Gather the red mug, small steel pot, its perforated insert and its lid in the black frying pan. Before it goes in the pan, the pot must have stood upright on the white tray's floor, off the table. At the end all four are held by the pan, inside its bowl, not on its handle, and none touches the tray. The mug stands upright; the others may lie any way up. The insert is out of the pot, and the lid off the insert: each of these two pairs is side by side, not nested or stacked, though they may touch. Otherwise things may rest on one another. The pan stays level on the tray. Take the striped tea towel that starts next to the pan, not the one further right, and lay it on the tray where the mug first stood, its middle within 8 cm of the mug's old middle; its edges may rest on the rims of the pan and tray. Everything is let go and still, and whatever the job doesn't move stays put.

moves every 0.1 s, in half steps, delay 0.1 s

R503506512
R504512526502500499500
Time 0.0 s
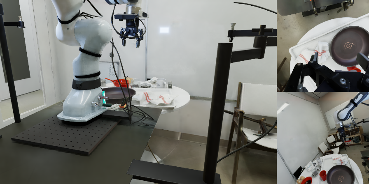C516 R492518527491600499412492547088e441420427

R511526556505498496494
R514536585507498495494
R519552619509496494490
R523564644510496494495
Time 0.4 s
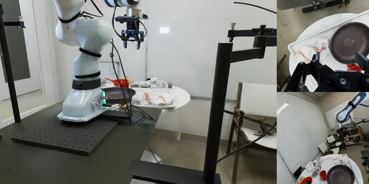C516 R494521535494600503411493545081e444419434

R527574661510496494490
R530580669510496494494
R533582674510496494489
R533584676510496494494
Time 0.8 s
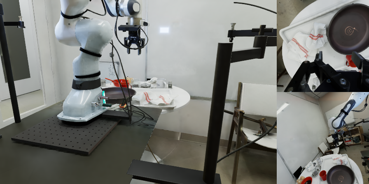C516 R497530554497600508410494543070e451417451

R534582678510496494490
R534582678512496493494
R534582678512496493489
R534582678512494493494
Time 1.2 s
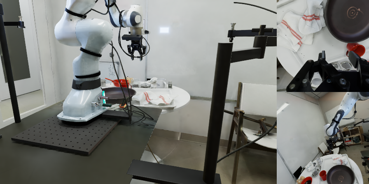C516 R501541578501599514409495542058e458421474

R534582678512494493489
R535582680514494492494
R537582679514494492487
R537584679516494492492
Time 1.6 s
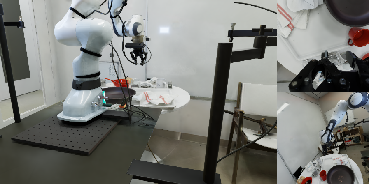C516 R506552601505598520408497539047e463432494

R538586678516494492488
R538588678516494492495
R541594675516496492494
R544596672514496492500
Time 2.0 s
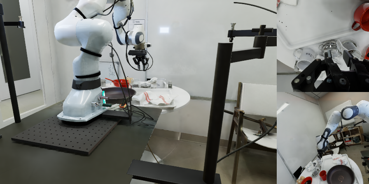C516 R511565627509596527407499536034e467451512

R544600655514496492500
R545600639514496492500
R536594608510496494500
R532586586507498497500
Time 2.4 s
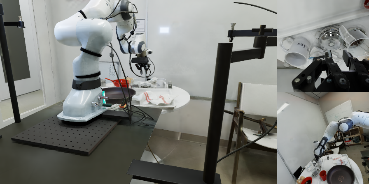C516 R515577644512594532406500534032e470470523

R526568561
R519552542
R513528527
R507512517
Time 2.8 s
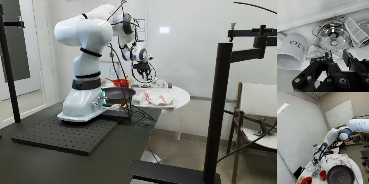C516 R519589652513593535406500534032e472487527

R504502509
hold
hold
hold
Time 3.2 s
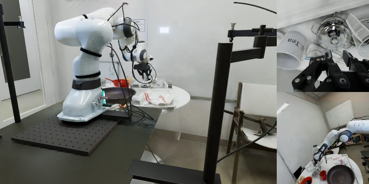C516 R519589654513593535406500533032e473491527

R499504498
R499504498
hold
hold
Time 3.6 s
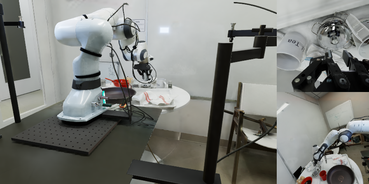C516 R519589654512593535406500534032e473492527

hold
hold
hold
R502512499
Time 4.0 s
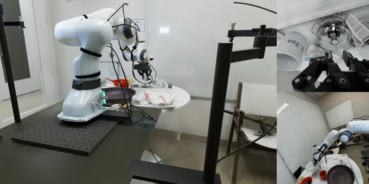C516 R519589654512593535406500533032e473492527

R501524502498500501500
R501534502
R501540504498500501500
R501538504
R501534504
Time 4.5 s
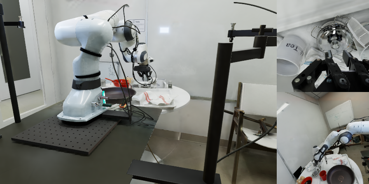C516 R519594653511594533406500533032e473495527

R501528502
R498524501
R498514501
R499506503
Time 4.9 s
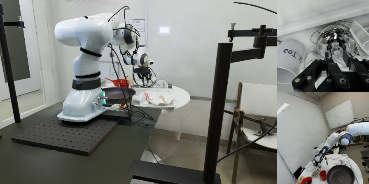C516 R519598652511594533406500533032e473499527

R500502504
R500502504
R500502504
hold
R501502502501500497468
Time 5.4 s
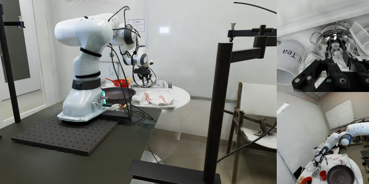C516 R519598653511594533406500533032e473500527

R501502502499500498468
R501502502499500498471
R500504500500500500482
R499504498500500500486
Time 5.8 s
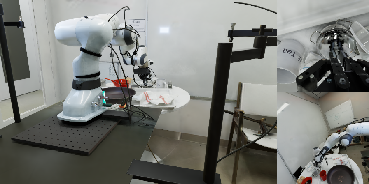C516 R519598653512594533406500533014e473500527

R499504498500500500486
R499504498500500500486
R499504498
R499504498
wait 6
R501496497
R505488496
R507474495
R509458494
R515426494
R519396493
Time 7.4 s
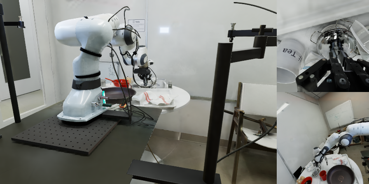C516 R520598653512593533406500533014e473499527

R516376481
R510370466
R488390427
R469412396
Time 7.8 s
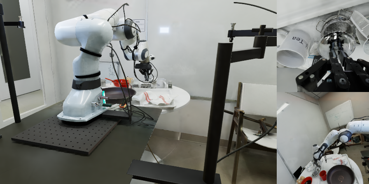C516 R523584653513593535406500535014e473487526

R433438363494498502490
R398462334493496503490
R362496305487496505490
R340540271478498509490
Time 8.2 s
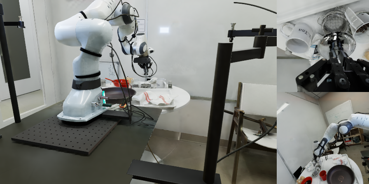C516 R517568649516589544406501534014e470468522

R331580242472500511490
R334596228471502509490
R341582236475502508490
R350552256481502506490
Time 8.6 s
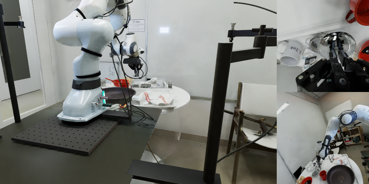C516 R495578624513592536406500533014e460452515

R359508296489502504490
R366474329
R369464350
R371468360
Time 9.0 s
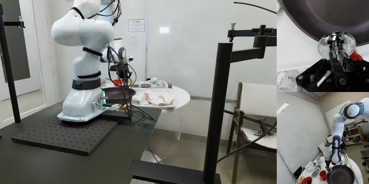C516 R477585600512594531406501533014e451444510

R382480370
R392490384
R407504397
R417516410
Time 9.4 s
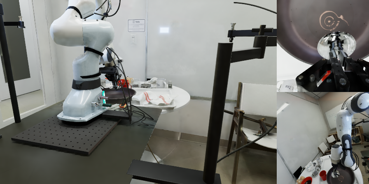C516 R459587581512594531406501533014e440438504

R429528425
R438540436
R449546453
R459548467
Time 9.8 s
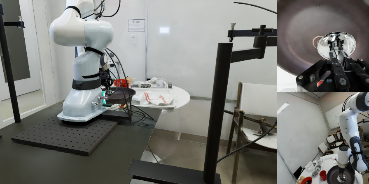C516 R448594567512594531406501534014e432440505

R473546485
R481542497
R487538505
R487534511
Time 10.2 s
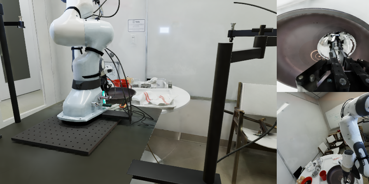C516 R446601562513594531406502534014e430445509

R490520517
R489510522
R489500522
R487494522
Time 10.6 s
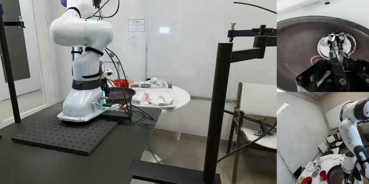C516 R446605562513594531406502534014e429449512

R487492520
R486492519
R489492515
R493492509
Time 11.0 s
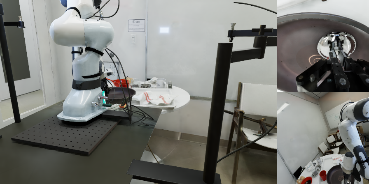C516 R445605564512594532406501534014e429450513

R498494505501500502516
R498494501498500501516
R499496498498498501516
R499496498498498501507
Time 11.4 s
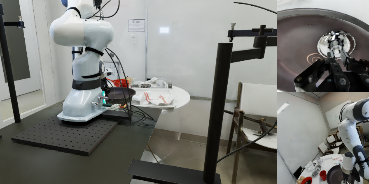C516 R444605565512594532406500534026e430449513

R500496496
R500498496
R500498494
R500500494
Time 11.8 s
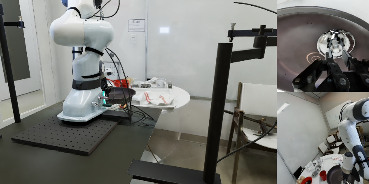C516 R444604565511594532406500534030e430449513

R499500492
R500500494
R500500496
hold
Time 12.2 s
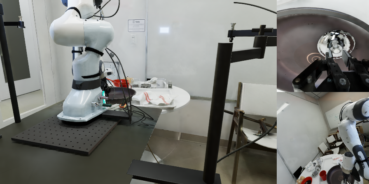C516 R444604564511594532406500534030e430449513

hold
hold
hold
hold
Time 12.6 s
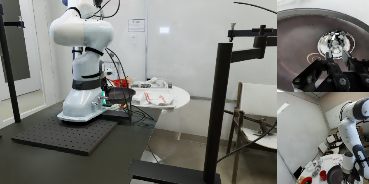C516 R444604564511594531406500533030e431447511

hold
R501482497
R500464496
R505434496
R508408499
R524388516501498497500
R535376534
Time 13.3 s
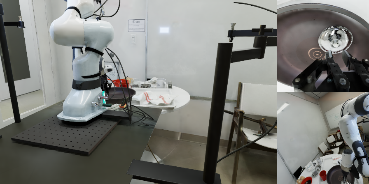C516 R445597565511594531406500533030e433442507

R561392562502498499500
R583410585502496499500
R607444608504496499500
R628472628503494497500
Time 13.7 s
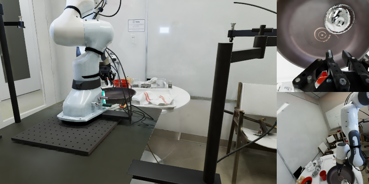C516 R455580575510594532405500531030e441432497

R634496638503494497500
R631510646502494499500
R626522650502494499500
R622530656502492499500
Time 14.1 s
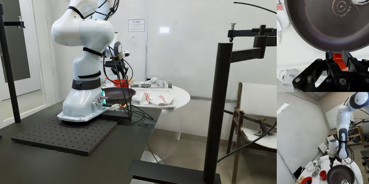C516 R474575590510594533404500528030e452433499

R619534659503492501500
R617538660503494501500
R618538662503494501500
R618540662504494500500
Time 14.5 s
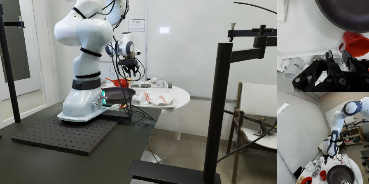C516 R497575611510594534403501525030e466443507

R616540663504494500500
R615542661505494502500
R607550649503494503500
R597556640503494503500
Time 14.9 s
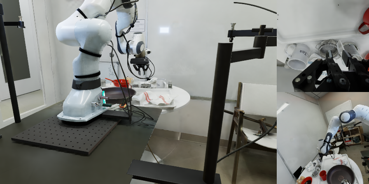C516 R513574627509593535402502522030e474455513

R576572621505496502500
R559584606505496502500
R542602589
R532612575
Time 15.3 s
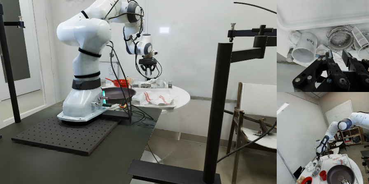C516 R526578640508593535402501520030e481471519

R520604561
R511594549
R500572537
R492552529
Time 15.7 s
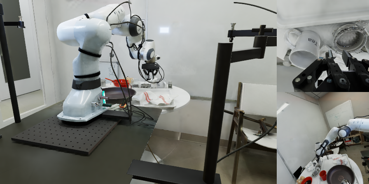C516 R532589647508593536402501519030e483487522

R487540522
R483534517
R482534514
R480536510
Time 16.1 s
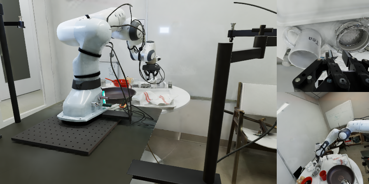C516 R532589649508593537402500519030e483493523

R483534507
R487526505
R493512505
R500500504
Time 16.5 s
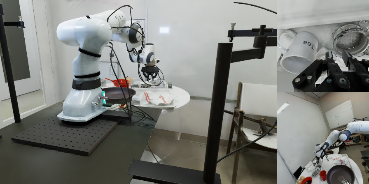C516 R530594649507593536402500519030e482496524

R503494503
R504492500
R504496499
hold
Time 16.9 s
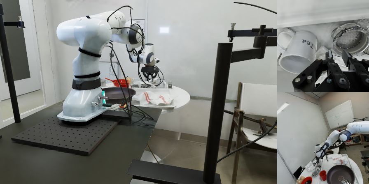C516 R530594650507593537402500519030e482497524

hold
hold
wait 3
R499500496
R499500496
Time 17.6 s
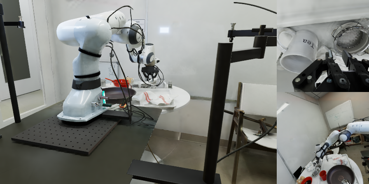C516 R530594650507592537402500519030e482497524

hold
hold
R499496498
R499496498
R501510502
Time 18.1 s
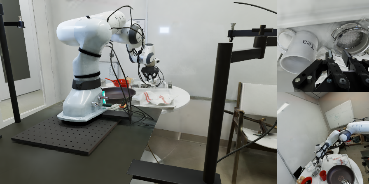C516 R530594650507593537402500519030e482497524

R500524506502498499500
R501538508
R502550510504496499500
R503554512506496498500
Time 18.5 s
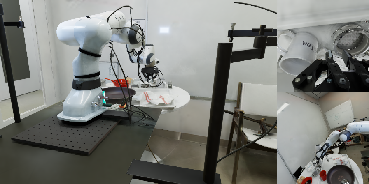C516 R530596649507593536402500519030e482498524

R503552514506496498500
R503546514506496498500
R501540514506496498500
R502528516506496498500
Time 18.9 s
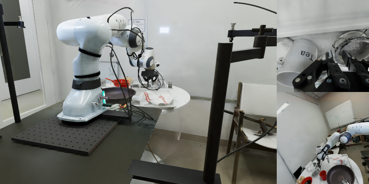C516 R530602648507593536402500519030e482502524

R500518517506496498500
R500510517506496498500
R500508517506496498500
R501506514504496499500
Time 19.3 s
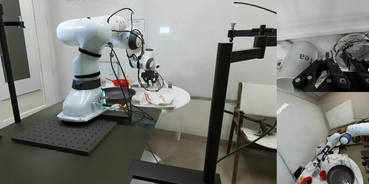C516 R530604648507593537402500520030e482504523

R501508514504496499500
R501506514504496499470
R504498516504496499470
R506488515504498499474
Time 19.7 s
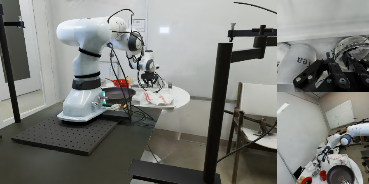C516 R529607648507593537402500518021e482507523

R507484512504500500484
R503486507503500501487
R501490502501500502487
R499494498499500503487
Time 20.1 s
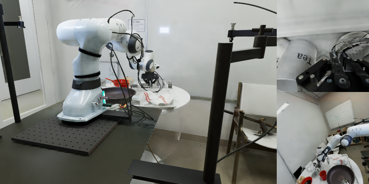C516 R530605650508592539402501518013e481509523

R499498496
R500500494
R500500494
R499500496
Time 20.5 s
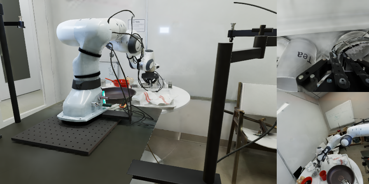C516 R530605650507592539402500518013e481509523

hold
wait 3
R501486497
R502476495
R504460494
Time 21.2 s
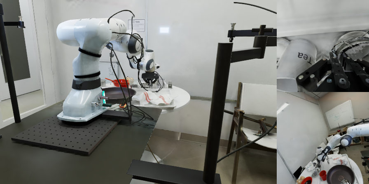C516 R530605650507592539402500518013e482508523

R505452491
R504444490
R504442488
R507430484
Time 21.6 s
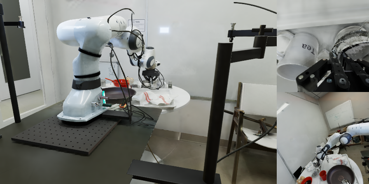C516 R532598651507592540402500518013e482503523

R510420481
R510410472
R507404463
R491414435
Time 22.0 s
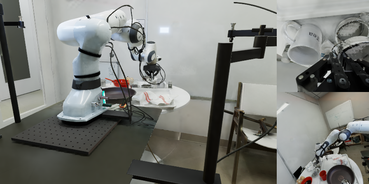C516 R534585651508591541402500518013e484490522

R475424409
R438446382
R408460366497502499490
R370490347496504500490
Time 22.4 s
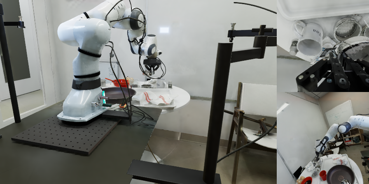C516 R532571645508590543402501517013e483472518

R339528323491506504490
R319566303485508506490
R315584289483510507490
R325578292486512503490
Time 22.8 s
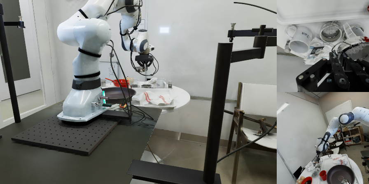C516 R514568633508590543402500517013e477455512

R343546310491512499490
R359506341499512498490
R368480363503514497490
R377476379506514498490
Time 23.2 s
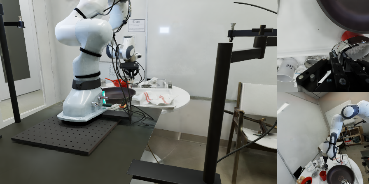C516 R488581608507593536402499520013e465444508

R380480388507512497490
R394500406507510497490
R409516422507510497490
R440544451508508499490
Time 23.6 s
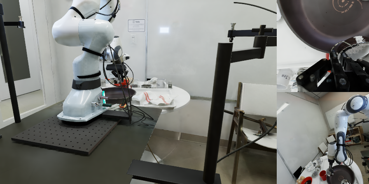C516 R467583589509593535403500523013e452438505

R464564474510508498490
R488574496510506498490
R497580510510506498490
R497572519510506498490
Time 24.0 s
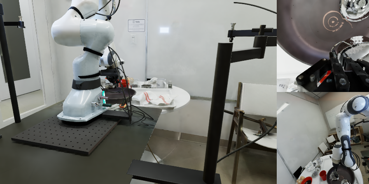C516 R462591582509593534403501524013e447441508

R497562525511504500490
R497548529511504500490
R498540529511504500490
R499524530511504500490
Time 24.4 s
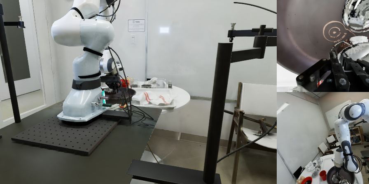C516 R462600580510593534403502524013e447448514

R499512530511504500490
R499504530512504502490
R499498530512504502490
R499496530510504503490
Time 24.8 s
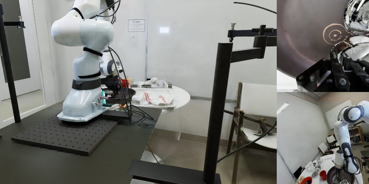C516 R462603580511593534403502524013e447451516

R499496530509504501490
R499500524507502502490
R498502516
R498504507503500501514
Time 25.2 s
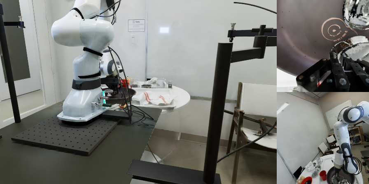C516 R462602584511592538403500526013e447451517

R499502503502500499514
R500500500500500500514
R499498498500498500506
hold
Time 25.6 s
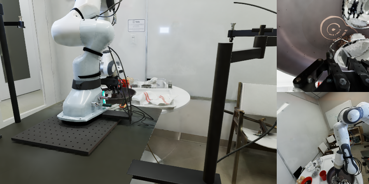C516 R462603584511592538404500527027e447452517

hold
R503498497
R501498497
hold
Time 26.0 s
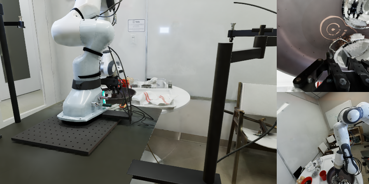C516 R461603584510592539403500526027e448452517

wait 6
R500480494
R501462491
R504432494500502500500
R509408494
R523394510496506500500
R535388523492508501500
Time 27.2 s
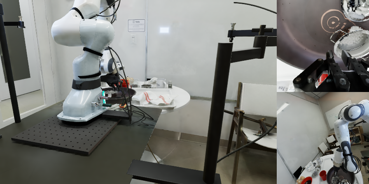C516 R463595585511591541404499527027e448447513

R564404552490512502500
R586424576490516502500
R608456599491518504500
R623482615493518503500
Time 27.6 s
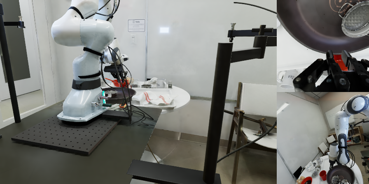C516 R473581593513592538405500533027e449439506

R631502624493516503500
R634518632493516503500
R632528637493514503500
R628530643493514503500
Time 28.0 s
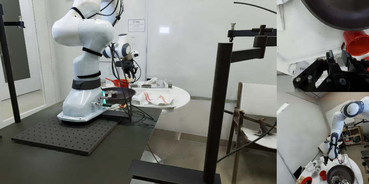C516 R495577610516593534410500543027e457445510

R624532644493514503500
R623530647493514503500
R613534638495514504500
R602540632495514504500
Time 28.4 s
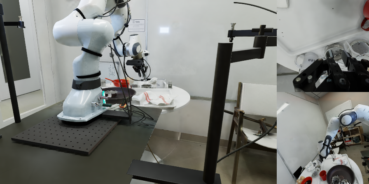C516 R515578627518594530413501550027e464458518

R582556614498512505500
R563570600498510505500
R543586582498506505500
R530594570
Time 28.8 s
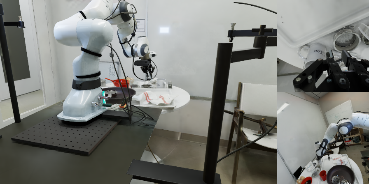C516 R528582638519594527416502554027e470473524

R514584557
R503572546
R492548535
R486528525
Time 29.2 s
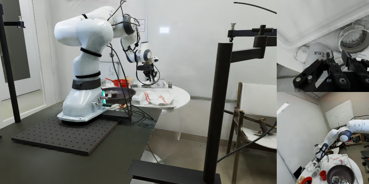C516 R533592643520594527416502555027e473489527

R481516518
R481510512
R480510510498500507500
R481512506498500507500
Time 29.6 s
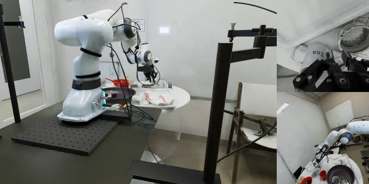C516 R533594645520594527416502555027e474494527

R483512505
R486512503
R489508504
R493502503
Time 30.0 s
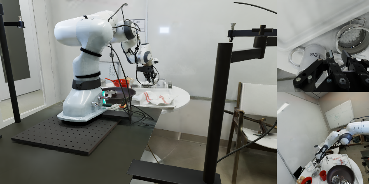C516 R531595646518595527417500555027e474496527

R496498501
hold
hold
hold
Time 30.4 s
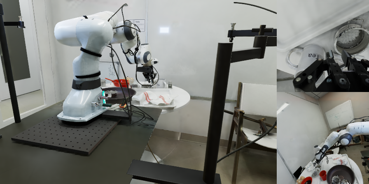C516 R531595646518595527416500555027e474496527

hold
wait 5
R500512500
R499526503
R499540503
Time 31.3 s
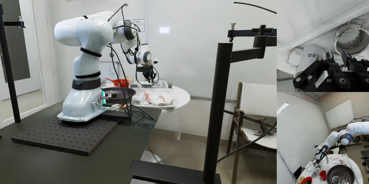C516 R531596646517595527416500555027e474497527

R498550507
R501554508
R501554508
R501548508
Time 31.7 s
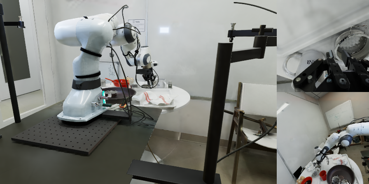C516 R530602645517595525416501554027e474501527

R501542508
R502526510
R503516512
R503508512
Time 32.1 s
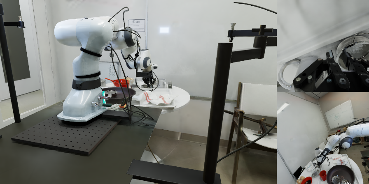C516 R530607644517595525416501554027e474505527

R503504512
R502504510
R502506510
R503508507502502499473
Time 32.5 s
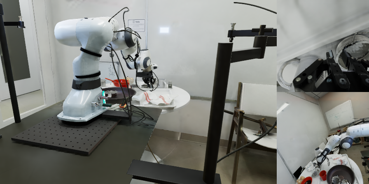C516 R530607645517595526416501554027e474506526

R502508506502502499473
R501504504500502500476
R501502502500502500486
R500500500500500500490
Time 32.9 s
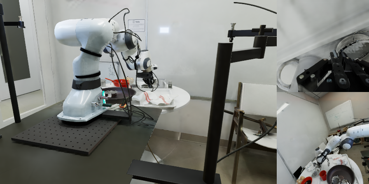C516 R530608646517595527416500555010e475509526

R499500498497500499490
R500500496497500499490
hold
hold
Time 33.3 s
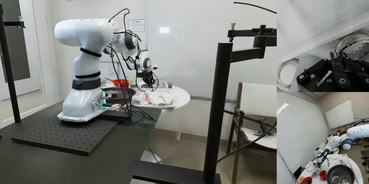C516 R530608646517595527416499555010e475510526

hold
hold
hold
hold
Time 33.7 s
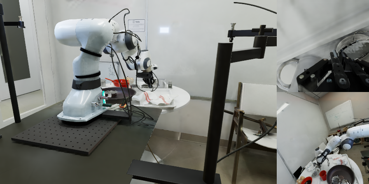C516 R530608646518595527416500555010e475509526

R502488495
R504476494
R508450493
R512422491
R513398484
R510386477
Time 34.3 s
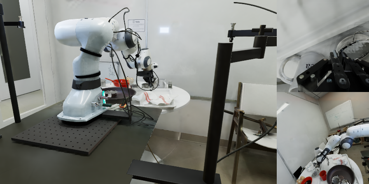C516 R531603647518595527417500555010e475505526

R502408445
R492432419
R480460379
R471478346
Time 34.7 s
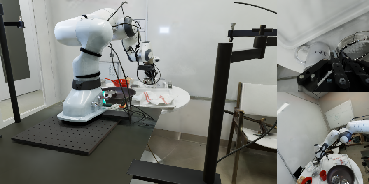C516 R534591643519595527417501556010e475489526

R461494320
R449522286492498507490
R445568279487498510490
R444594288485498510490
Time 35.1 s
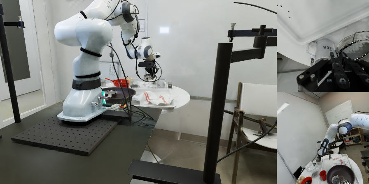C516 R535583632521593531417501555010e473471522

R455598344492498507490
R473570416
R486544465506498500490
R496532491508500499490
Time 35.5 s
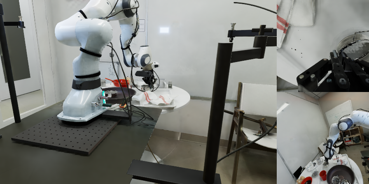C516 R528601608517596523416501555010e474466520

R504528500507500497490
R508530503509500496490
R511518506509500496490
R513508510510500498490
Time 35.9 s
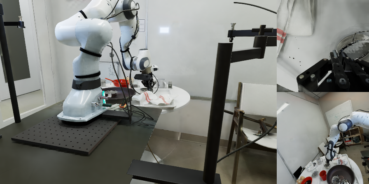C516 R527605606517596523416502555010e475467520

R513498512508500499490
R513498510508500499490
R513498510507500497490
R511498511507500497490
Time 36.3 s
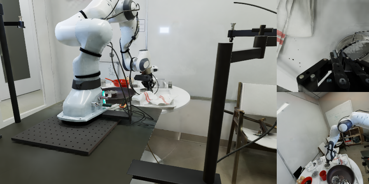C516 R527606606517596523416501555010e475468520

R511498511507500497490
R508498510
R505496507504500499518
R504496505502500499518
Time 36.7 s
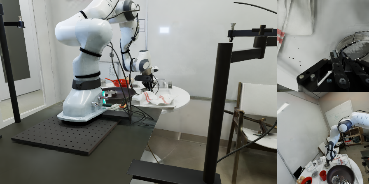C516 R528606607518595526416500555010e475469521

R501498504500500500518
R500500500500500500509
hold
hold
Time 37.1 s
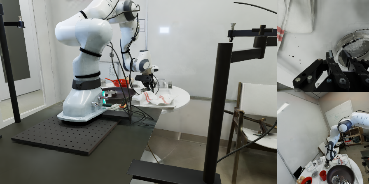C516 R528606608518595527416500555028e475468520

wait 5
R499480496
R496462495
R491432493498498501500
R485402489494496502500
R468374489487490505500
R451356489478482511500
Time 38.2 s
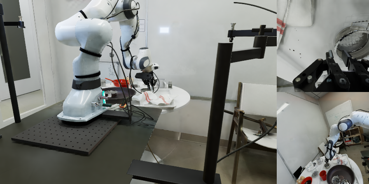C516 R528597610517594528416500554028e474463518

R419362496470476512500
R396376498466472511500
R365416506465470510506
R345450516465470510506
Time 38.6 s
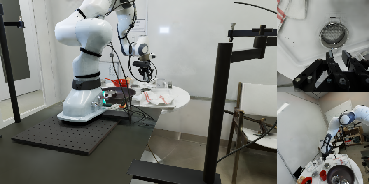C516 R514579614507598518409499542030e469454515

R348484519465472510508
R360504521466474507500
R395522518474482504500
R425538517482490498500
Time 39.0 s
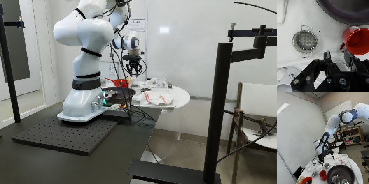C516 R492577617499600506404497528038e463452515

R459546512488498496500
R481544506490502496500
R496528501491504495500
R506512500493504494500
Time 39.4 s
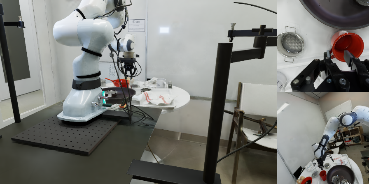C516 R483583619497600502403497524038e460457519

R508500499495504493500
R507496497495504493500
R509494496495504493500
R509496494493504494500
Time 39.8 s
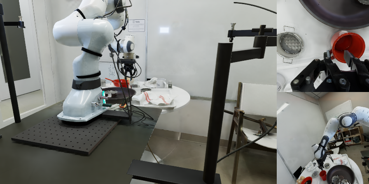C516 R483584620498600502403497525038e460458520

R507496495494504496500
R503498497497502497500
hold
R503502497
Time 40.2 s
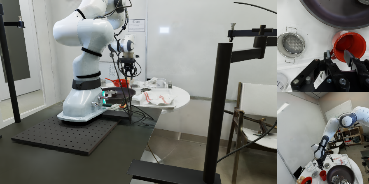C516 R483584619499600501403499526038e460458520

R503502497
hold
hold
hold
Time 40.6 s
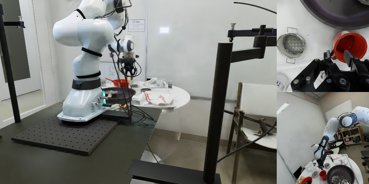C516 R484584619500600500403500526038e460458520

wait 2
R499514503
R498528505
R496540506
R497548508
R497550510
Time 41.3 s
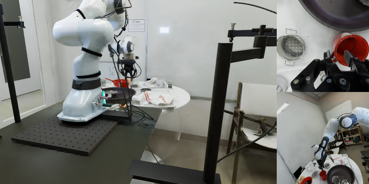C516 R483588618500600498403500526038e460460521

R499550509
R500544511
R500538511
R501524513
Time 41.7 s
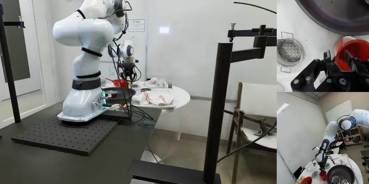C516 R483595617500600497403501526038e460464523

R500512515
R500504515506502500500
R500502515506502500500
R499502513
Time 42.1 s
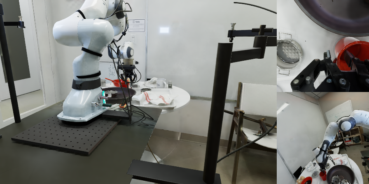C516 R483596617500600497403501526038e460465523

R500502511
R499504509504500500462
R498504507503500501462
R497502503503500501465
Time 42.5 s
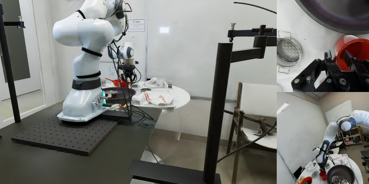C516 R483596618501600499403501526030e460465523

R499500503501500502476
R498500501501500502486
R499500496499500503491
R499502496499500503491
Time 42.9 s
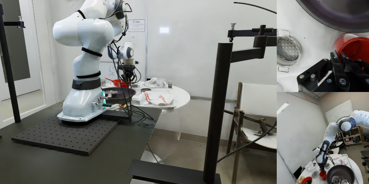C516 R483596619501600500403501526009e460466524

R499502496499500503491
R499502496
R499502496
R499502496
R499502496
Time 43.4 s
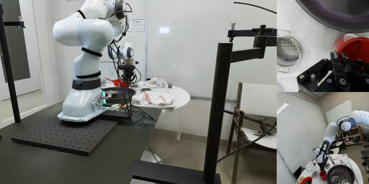C516 R483596619500600500404500526009e460466524

R499500496
R499500496
R499500496
R497486499
R498472501
R499442503
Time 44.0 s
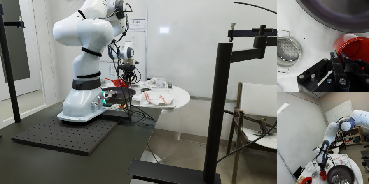C516 R483596619500600500403500526009e461465523

R500414506
R503384507
R503364507
R504374483499504498491
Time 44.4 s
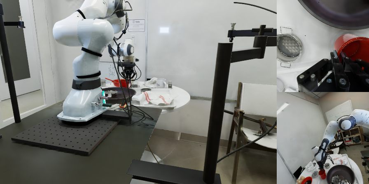C516 R483587621499600500403499526009e460461521

R504394462499508498491
R505428414499518496491
R506456375499526496491
R504468337499534496491
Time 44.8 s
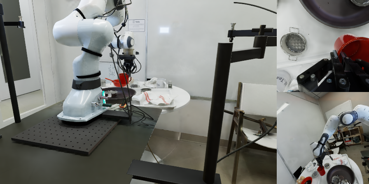C516 R483577617499600499404499529009e460453517

R501472319503538497491
R499468318503538497491
R496464323505538496491
R494470350507534495491
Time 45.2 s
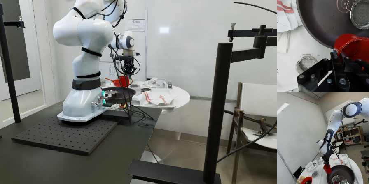C516 R485578591499600496411500545009e459440506

R493480374507532497491
R492510415507524497491
R495538448507516497491
R499554481507510495491
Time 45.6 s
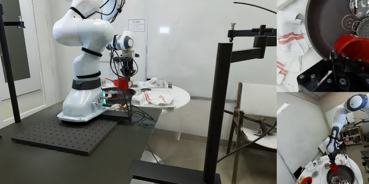C516 R484579577498600497416500554009e458434500

R501564502507508495491
R503560512507506495491
R502556516507504497491
R505544517507504497491
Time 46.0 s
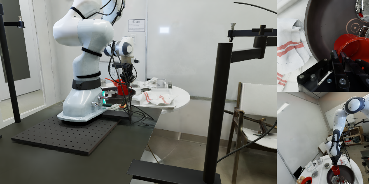C516 R483591572499600497417501556009e458438504

R506534519507504497491
R509516522507502497491
R509502522506502498491
R509496522506502498491
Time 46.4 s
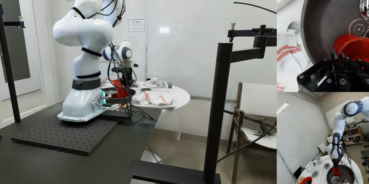C516 R483595572499600497418501557009e459441507

R508496520506502498491
R507496519506502498491
R507496519
R507496517
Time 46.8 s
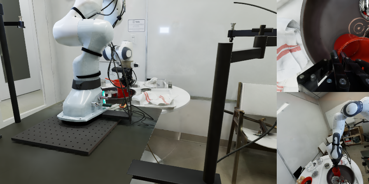C516 R483595573500600498418501557009e459441507

R504496511
R502496506502502499523
R501498502502502499523
R500498500500502500522
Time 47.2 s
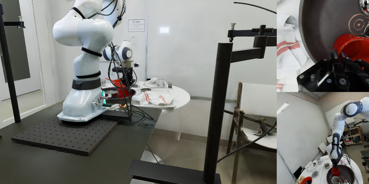C516 R484595575500600500418500557019e459442508

R499498498500502500513
R499500496
R499500496
R499500496
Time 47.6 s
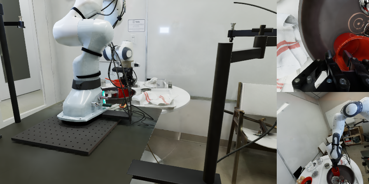C516 R484595575500600500418500558032e459442508

R499500496
R499500496
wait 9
R499478498
R499460496
R498432494
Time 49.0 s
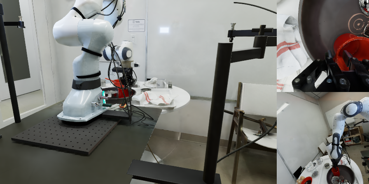C516 R484595575500600500418500558032e459441507

R497410488
R505416496496490501500
R512430504496480500500
R532456532495460498500
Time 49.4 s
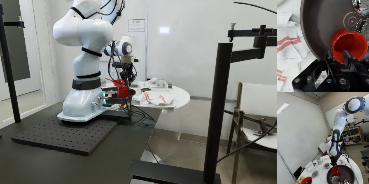C516 R484585577500600502418498557032e458437502

R553478558493444498500
R572492590493428498500
R584504613493418498500
R585518623493416498505
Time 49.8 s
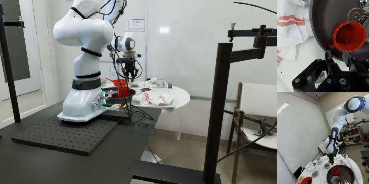C516 R491578587500600503404499529032e462438503

R584530624493416498505
R572548611494428500505
R563562600494438500500
R551578581494458500500
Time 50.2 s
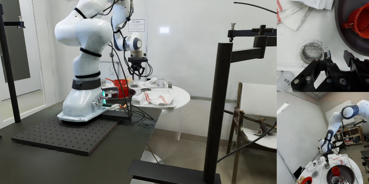C516 R501581602500600503400500494038e469448510

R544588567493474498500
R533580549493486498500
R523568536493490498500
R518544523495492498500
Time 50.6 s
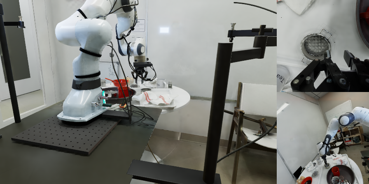C516 R506592609500600502401500486038e473458516

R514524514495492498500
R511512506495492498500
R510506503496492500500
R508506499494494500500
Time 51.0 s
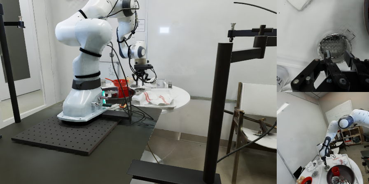C516 R507594611500600503401500486038e473462518

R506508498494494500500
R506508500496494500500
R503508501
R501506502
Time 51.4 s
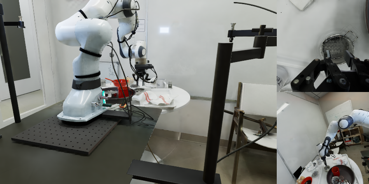C516 R507594611500600501401500483038e474463519

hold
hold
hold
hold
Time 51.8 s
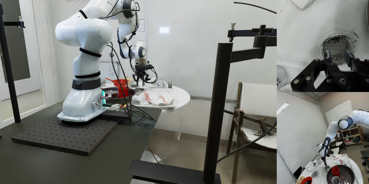C516 R507595611500600500402500482038e474464519

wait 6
R485498500500506500500
R468498502500512500500
R444498505500522500500
R425498506499528498500
R422504505499528498500
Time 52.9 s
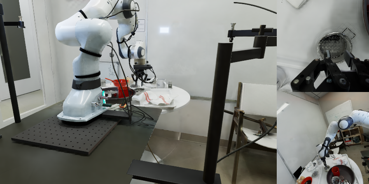C516 R504595613499600500401499487038e473464520

R432508503499526498500
R461524500501520497500
R487538501501516497500
R502550499504512499500
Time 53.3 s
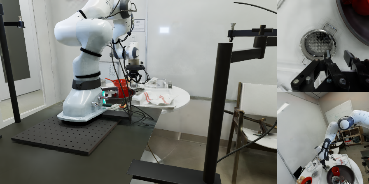C516 R493597613499600498400499496038e468465521

R506556500504508499500
R506554504506508498500
R503548507506506498500
R504532511506506498500
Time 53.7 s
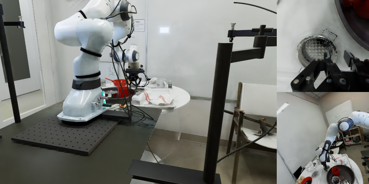C516 R493603611499600497400499497038e468467522

R504520516506506498500
R505510517507506497500
R505508517507506497500
R506508515507506497500
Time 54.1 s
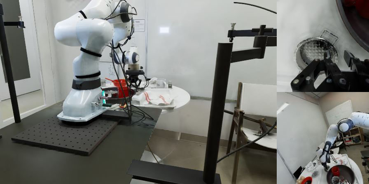C516 R493606611499600497400499497038e469469523

R505508513506506498500
R504508509504506499462
R500506506503504497462
R500504506501502497465
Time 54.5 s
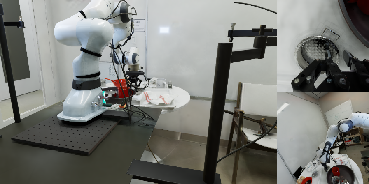C516 R493607612499600499400499500029e468470523

R499502503500500500476
R500500500500500500486
R502500499500500500491
R502500499500500500491
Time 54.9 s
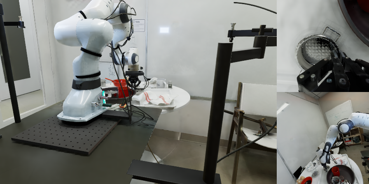C516 R493607613500600500400500500009e467470524

R502500499500500500491
R502484499
R502470499
R502440499
R501412497
R496386491
R494370479
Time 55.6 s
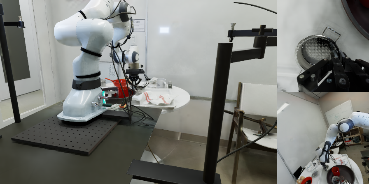C516 R495602616501600502400501501009e467468523

R480362454493506503491
R467360433493512503491
R444372397493522503491
R424384369493530503491
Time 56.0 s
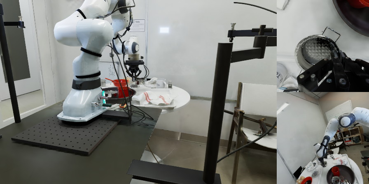C516 R494584616501600503400501504009e465457517

R405418336493536503491
R394444314493538503491
R392466304496538501492
R393476301498538501492
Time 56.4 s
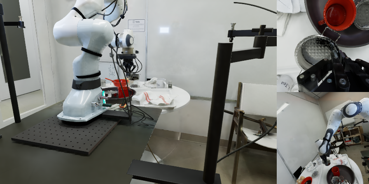C516 R482574600500600500402500522009e459441506

R398480308500538500492
R404478317502536499491
R417488344502532499491
R429500365502530499491
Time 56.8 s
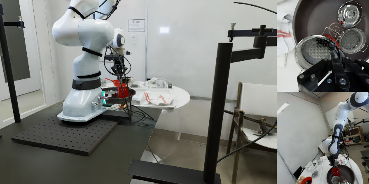C516 R467575576500600499409500540009e453430495

R448532402502520499492
R465562432502510499492
R480590465
R487610488
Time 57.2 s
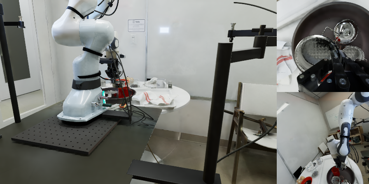C516 R460580563500600500413500550009e450428491

R488612503
R487606510
R487588511
R488570513
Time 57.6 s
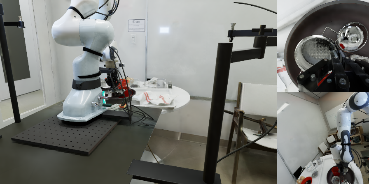C516 R459597561501600499414501551009e450436503

R488554509
R488544507
R490528506
R489514504
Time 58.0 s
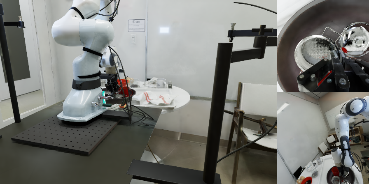C516 R459604562501600499414502551009e450442509

R491504504
R491498504
R490496502
R489498500
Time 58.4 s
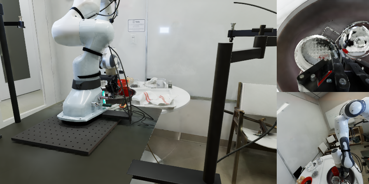C516 R458605562501600499414501551009e451443510

R491498499
R496498500
R497498499500498500517
R499498498500498500516
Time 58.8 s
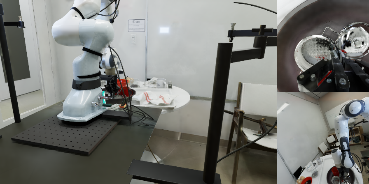C516 R457605563500600500414500551009e451443510

R499498498500500500516
R499498498500500500507
hold
hold
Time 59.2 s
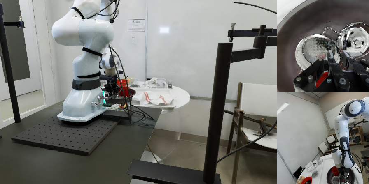C516 R457605563500600500414500550025e451443510

R499480498
R500464496
R500436494
R499412486
R500394478
R502384473
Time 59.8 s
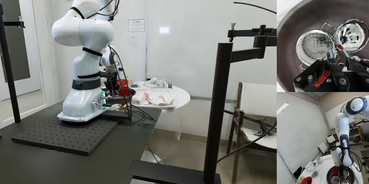C516 R457597565500600502414499550025e451438504

R521388470495502498500
R537396468492506497500
R570416464491510495506
R597434462491512495506
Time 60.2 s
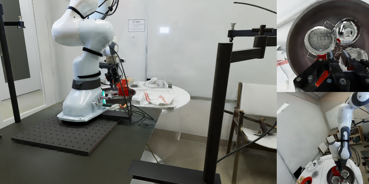C516 R462583564500600502415499552027e451430494

R629458455491518493519
R650474449489520494515
R664486446488520492526
R666492447488520492516
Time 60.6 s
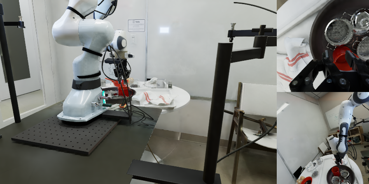C516 R479578559503600500420502560045e455427488

R653500457489518494526
R639508464489516494517
R613524475490510496509
R593538480490506497500
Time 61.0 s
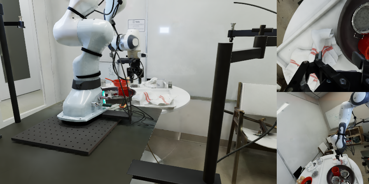C516 R501577553505600498427505568072e460427488

R566544487490502497500
R549544493493500498500
R530532501
R519522505
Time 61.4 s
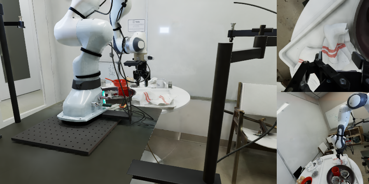C516 R510582550506600495428508569072e464430491

R512512508
R509508507
R507506508
R507506508
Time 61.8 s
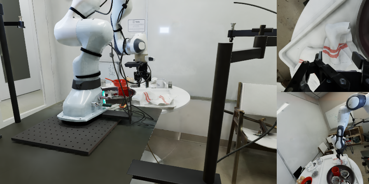C516 R511583550506600494428508569072e465431493

R507506506
R506506504
R503504501
hold
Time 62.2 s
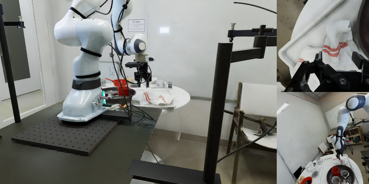C516 R512584551506600494428509569072e465432494

hold
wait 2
R501514504500496500500
R502532506500494500500
R502548506500494500500
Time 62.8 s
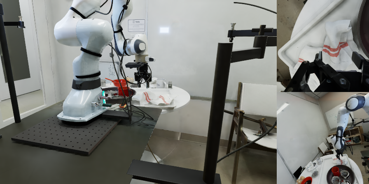C516 R512585551506600494427509568072e465433495

R501560504
R501566502
R500566500
R500560500
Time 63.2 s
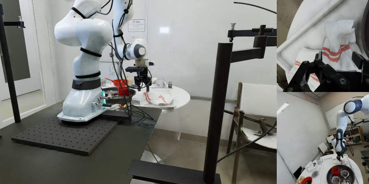C516 R512593551507600494426509567072e468437500

R500552500
R501534502
R499518503
R500506504
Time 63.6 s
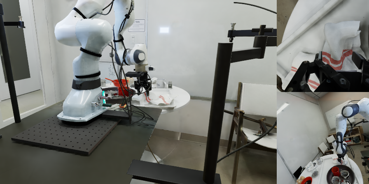C516 R512600550507600494426509567072e469441504

hold
hold
hold
R499502498500498500460
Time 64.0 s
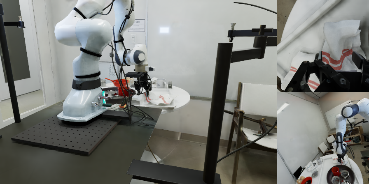C516 R512600551507600494426509567072e469442504

R499502498498498501460
R499502498498498501460
R498502494498500501460
R494506491498500501460
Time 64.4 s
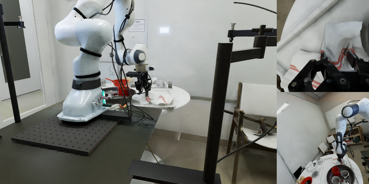C516 R513599552507600495425509566050e470441504

R494506491498500501460
R494506491498500501460
R494506491
R495506493
R495506493
R495506493
R495506493
R495506493
R495506493
R495506493
R496506495
R496506495
R496506495
R496506495
R496506495
R496506495
R497498493
R496492491
R496484491
R496478489
R496456489
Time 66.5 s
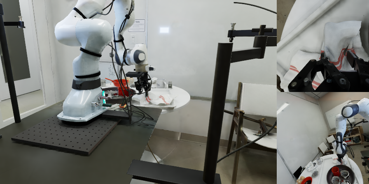C516 R512599551507600495425509566050e469441504

R495434487
R497400486
R498370490
R500362506500502500490
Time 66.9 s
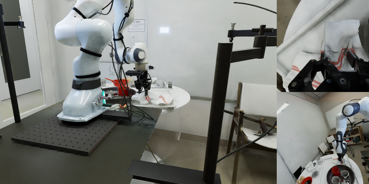C516 R512595550506600494425509566050e468438501

R501366519502506499490
R504396554502514499490
R512426584501520497490
R524450626499528498490
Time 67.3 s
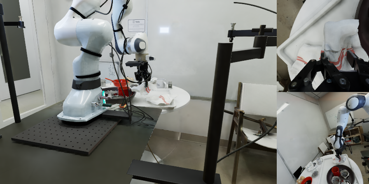C516 R512581554505600494427508568050e465432494

R532468657499534496490
R534480682499540496490
R531490697497542499490
R506494700497546499490
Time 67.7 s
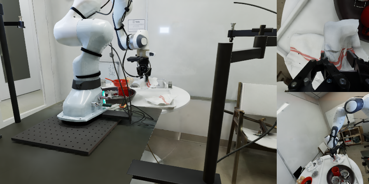C516 R514577573505600494438508578050e464437500

R485494700497550499490
R445492681499550496490
R413488666499550496490
R381484635499548496490
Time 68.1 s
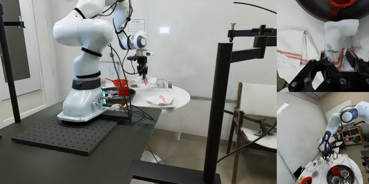C516 R509578598502600492458508590050e463449513

R362478613499546496490
R361476589499542496490
R366472575499540498490
R390480559499536498490
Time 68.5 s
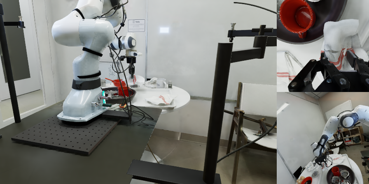C516 R484580615501600491480509597050e454457520

R410488551499534498490
R441514541499524498490
R463538536501516497490
R485554527501510497490
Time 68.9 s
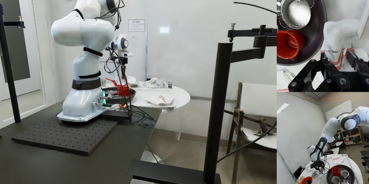C516 R471583619499600490490509599050e449461523

R498560527501508497490
R504550526503506497490
R504544520503504497490
R505532517504504499490
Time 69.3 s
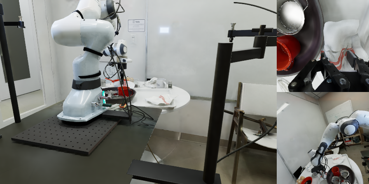C516 R470596619500599488492512599050e448469526

R504518520506504498490
R503500525506504500490
R503490525508504499490
R503490525508504499490
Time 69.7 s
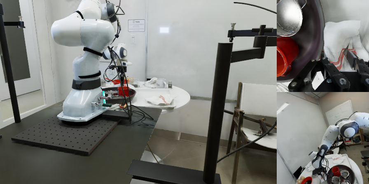C516 R470599619500599488492512599050e448472527

R503490525507504497490
R503490525507504497490
R503490525507504497490
R503492523506504498490
R502492516
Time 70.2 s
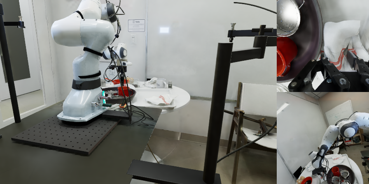C516 R470599620500599489493511599050e448472527

R501492514504502499516
R503492514502500499516
R503492512502500499516
R502494506500500500510
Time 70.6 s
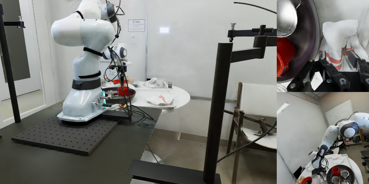C516 R470598622501600491494509599061e448472527

R500500494
R499502487
R499502487
R499500487
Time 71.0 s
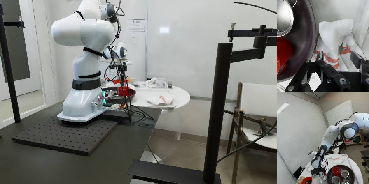C516 R470598623501600492495508600066e448473527

R500500489
R500500489
R500500489
R499498492
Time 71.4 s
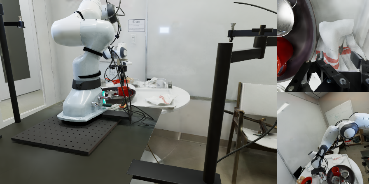C516 R470598623500600491495509599066e448473527

R500498494
R500496496
R500496496
R501496497
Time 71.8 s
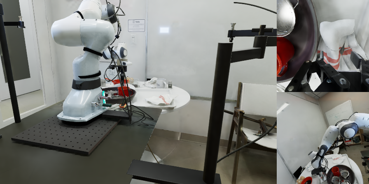C516 R470599622500600491494509599066e448473527

R499496498
R499496498
R499496498
R499496498
R499496498
R499496498
R499496498
R499476498
R499458498
R499430496
R500408496
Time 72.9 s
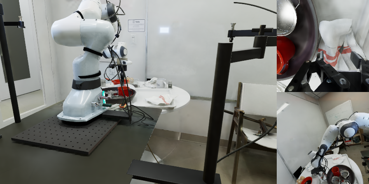C516 R470596622500600491494509599066e448471527

R499390486500500500509
R497382475500500500509
R495388465499500498516
R493398460499500498509
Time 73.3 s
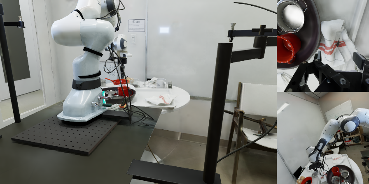C516 R470580623499600491494509599076e448462523

R494422464499502498511
R496444467
R499470477
R503490486
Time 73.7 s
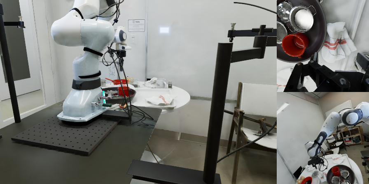C516 R469567619499600491493509599088e448452517

R503500492
R505504496
R504502500
R505500502
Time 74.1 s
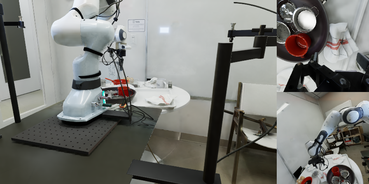C516 R469567617499600490493510599088e448451516

R504500505
R501500504
R500502504
R501502504
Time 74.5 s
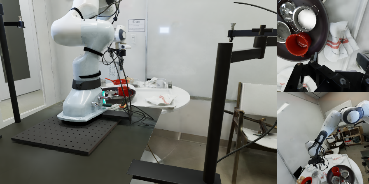C516 R469566617500600490494510599088e447451516

R501504504
R501504504
R500504504
R500504504
R500504504
R500502504
R500502504
R500504504
R499504503
R499504503
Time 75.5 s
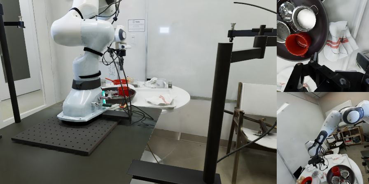C516 R469566617500600491494509599088e447451516

hold
hold
hold
hold
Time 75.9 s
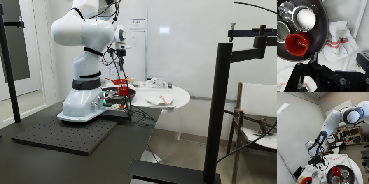C516 R469567617501600491494509599088e447451516

hold
hold
hold
hold
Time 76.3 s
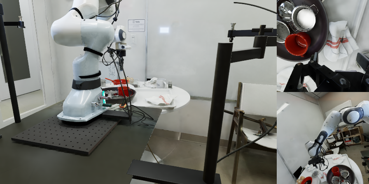C516 R469567617501600491494509599088e447451516

done
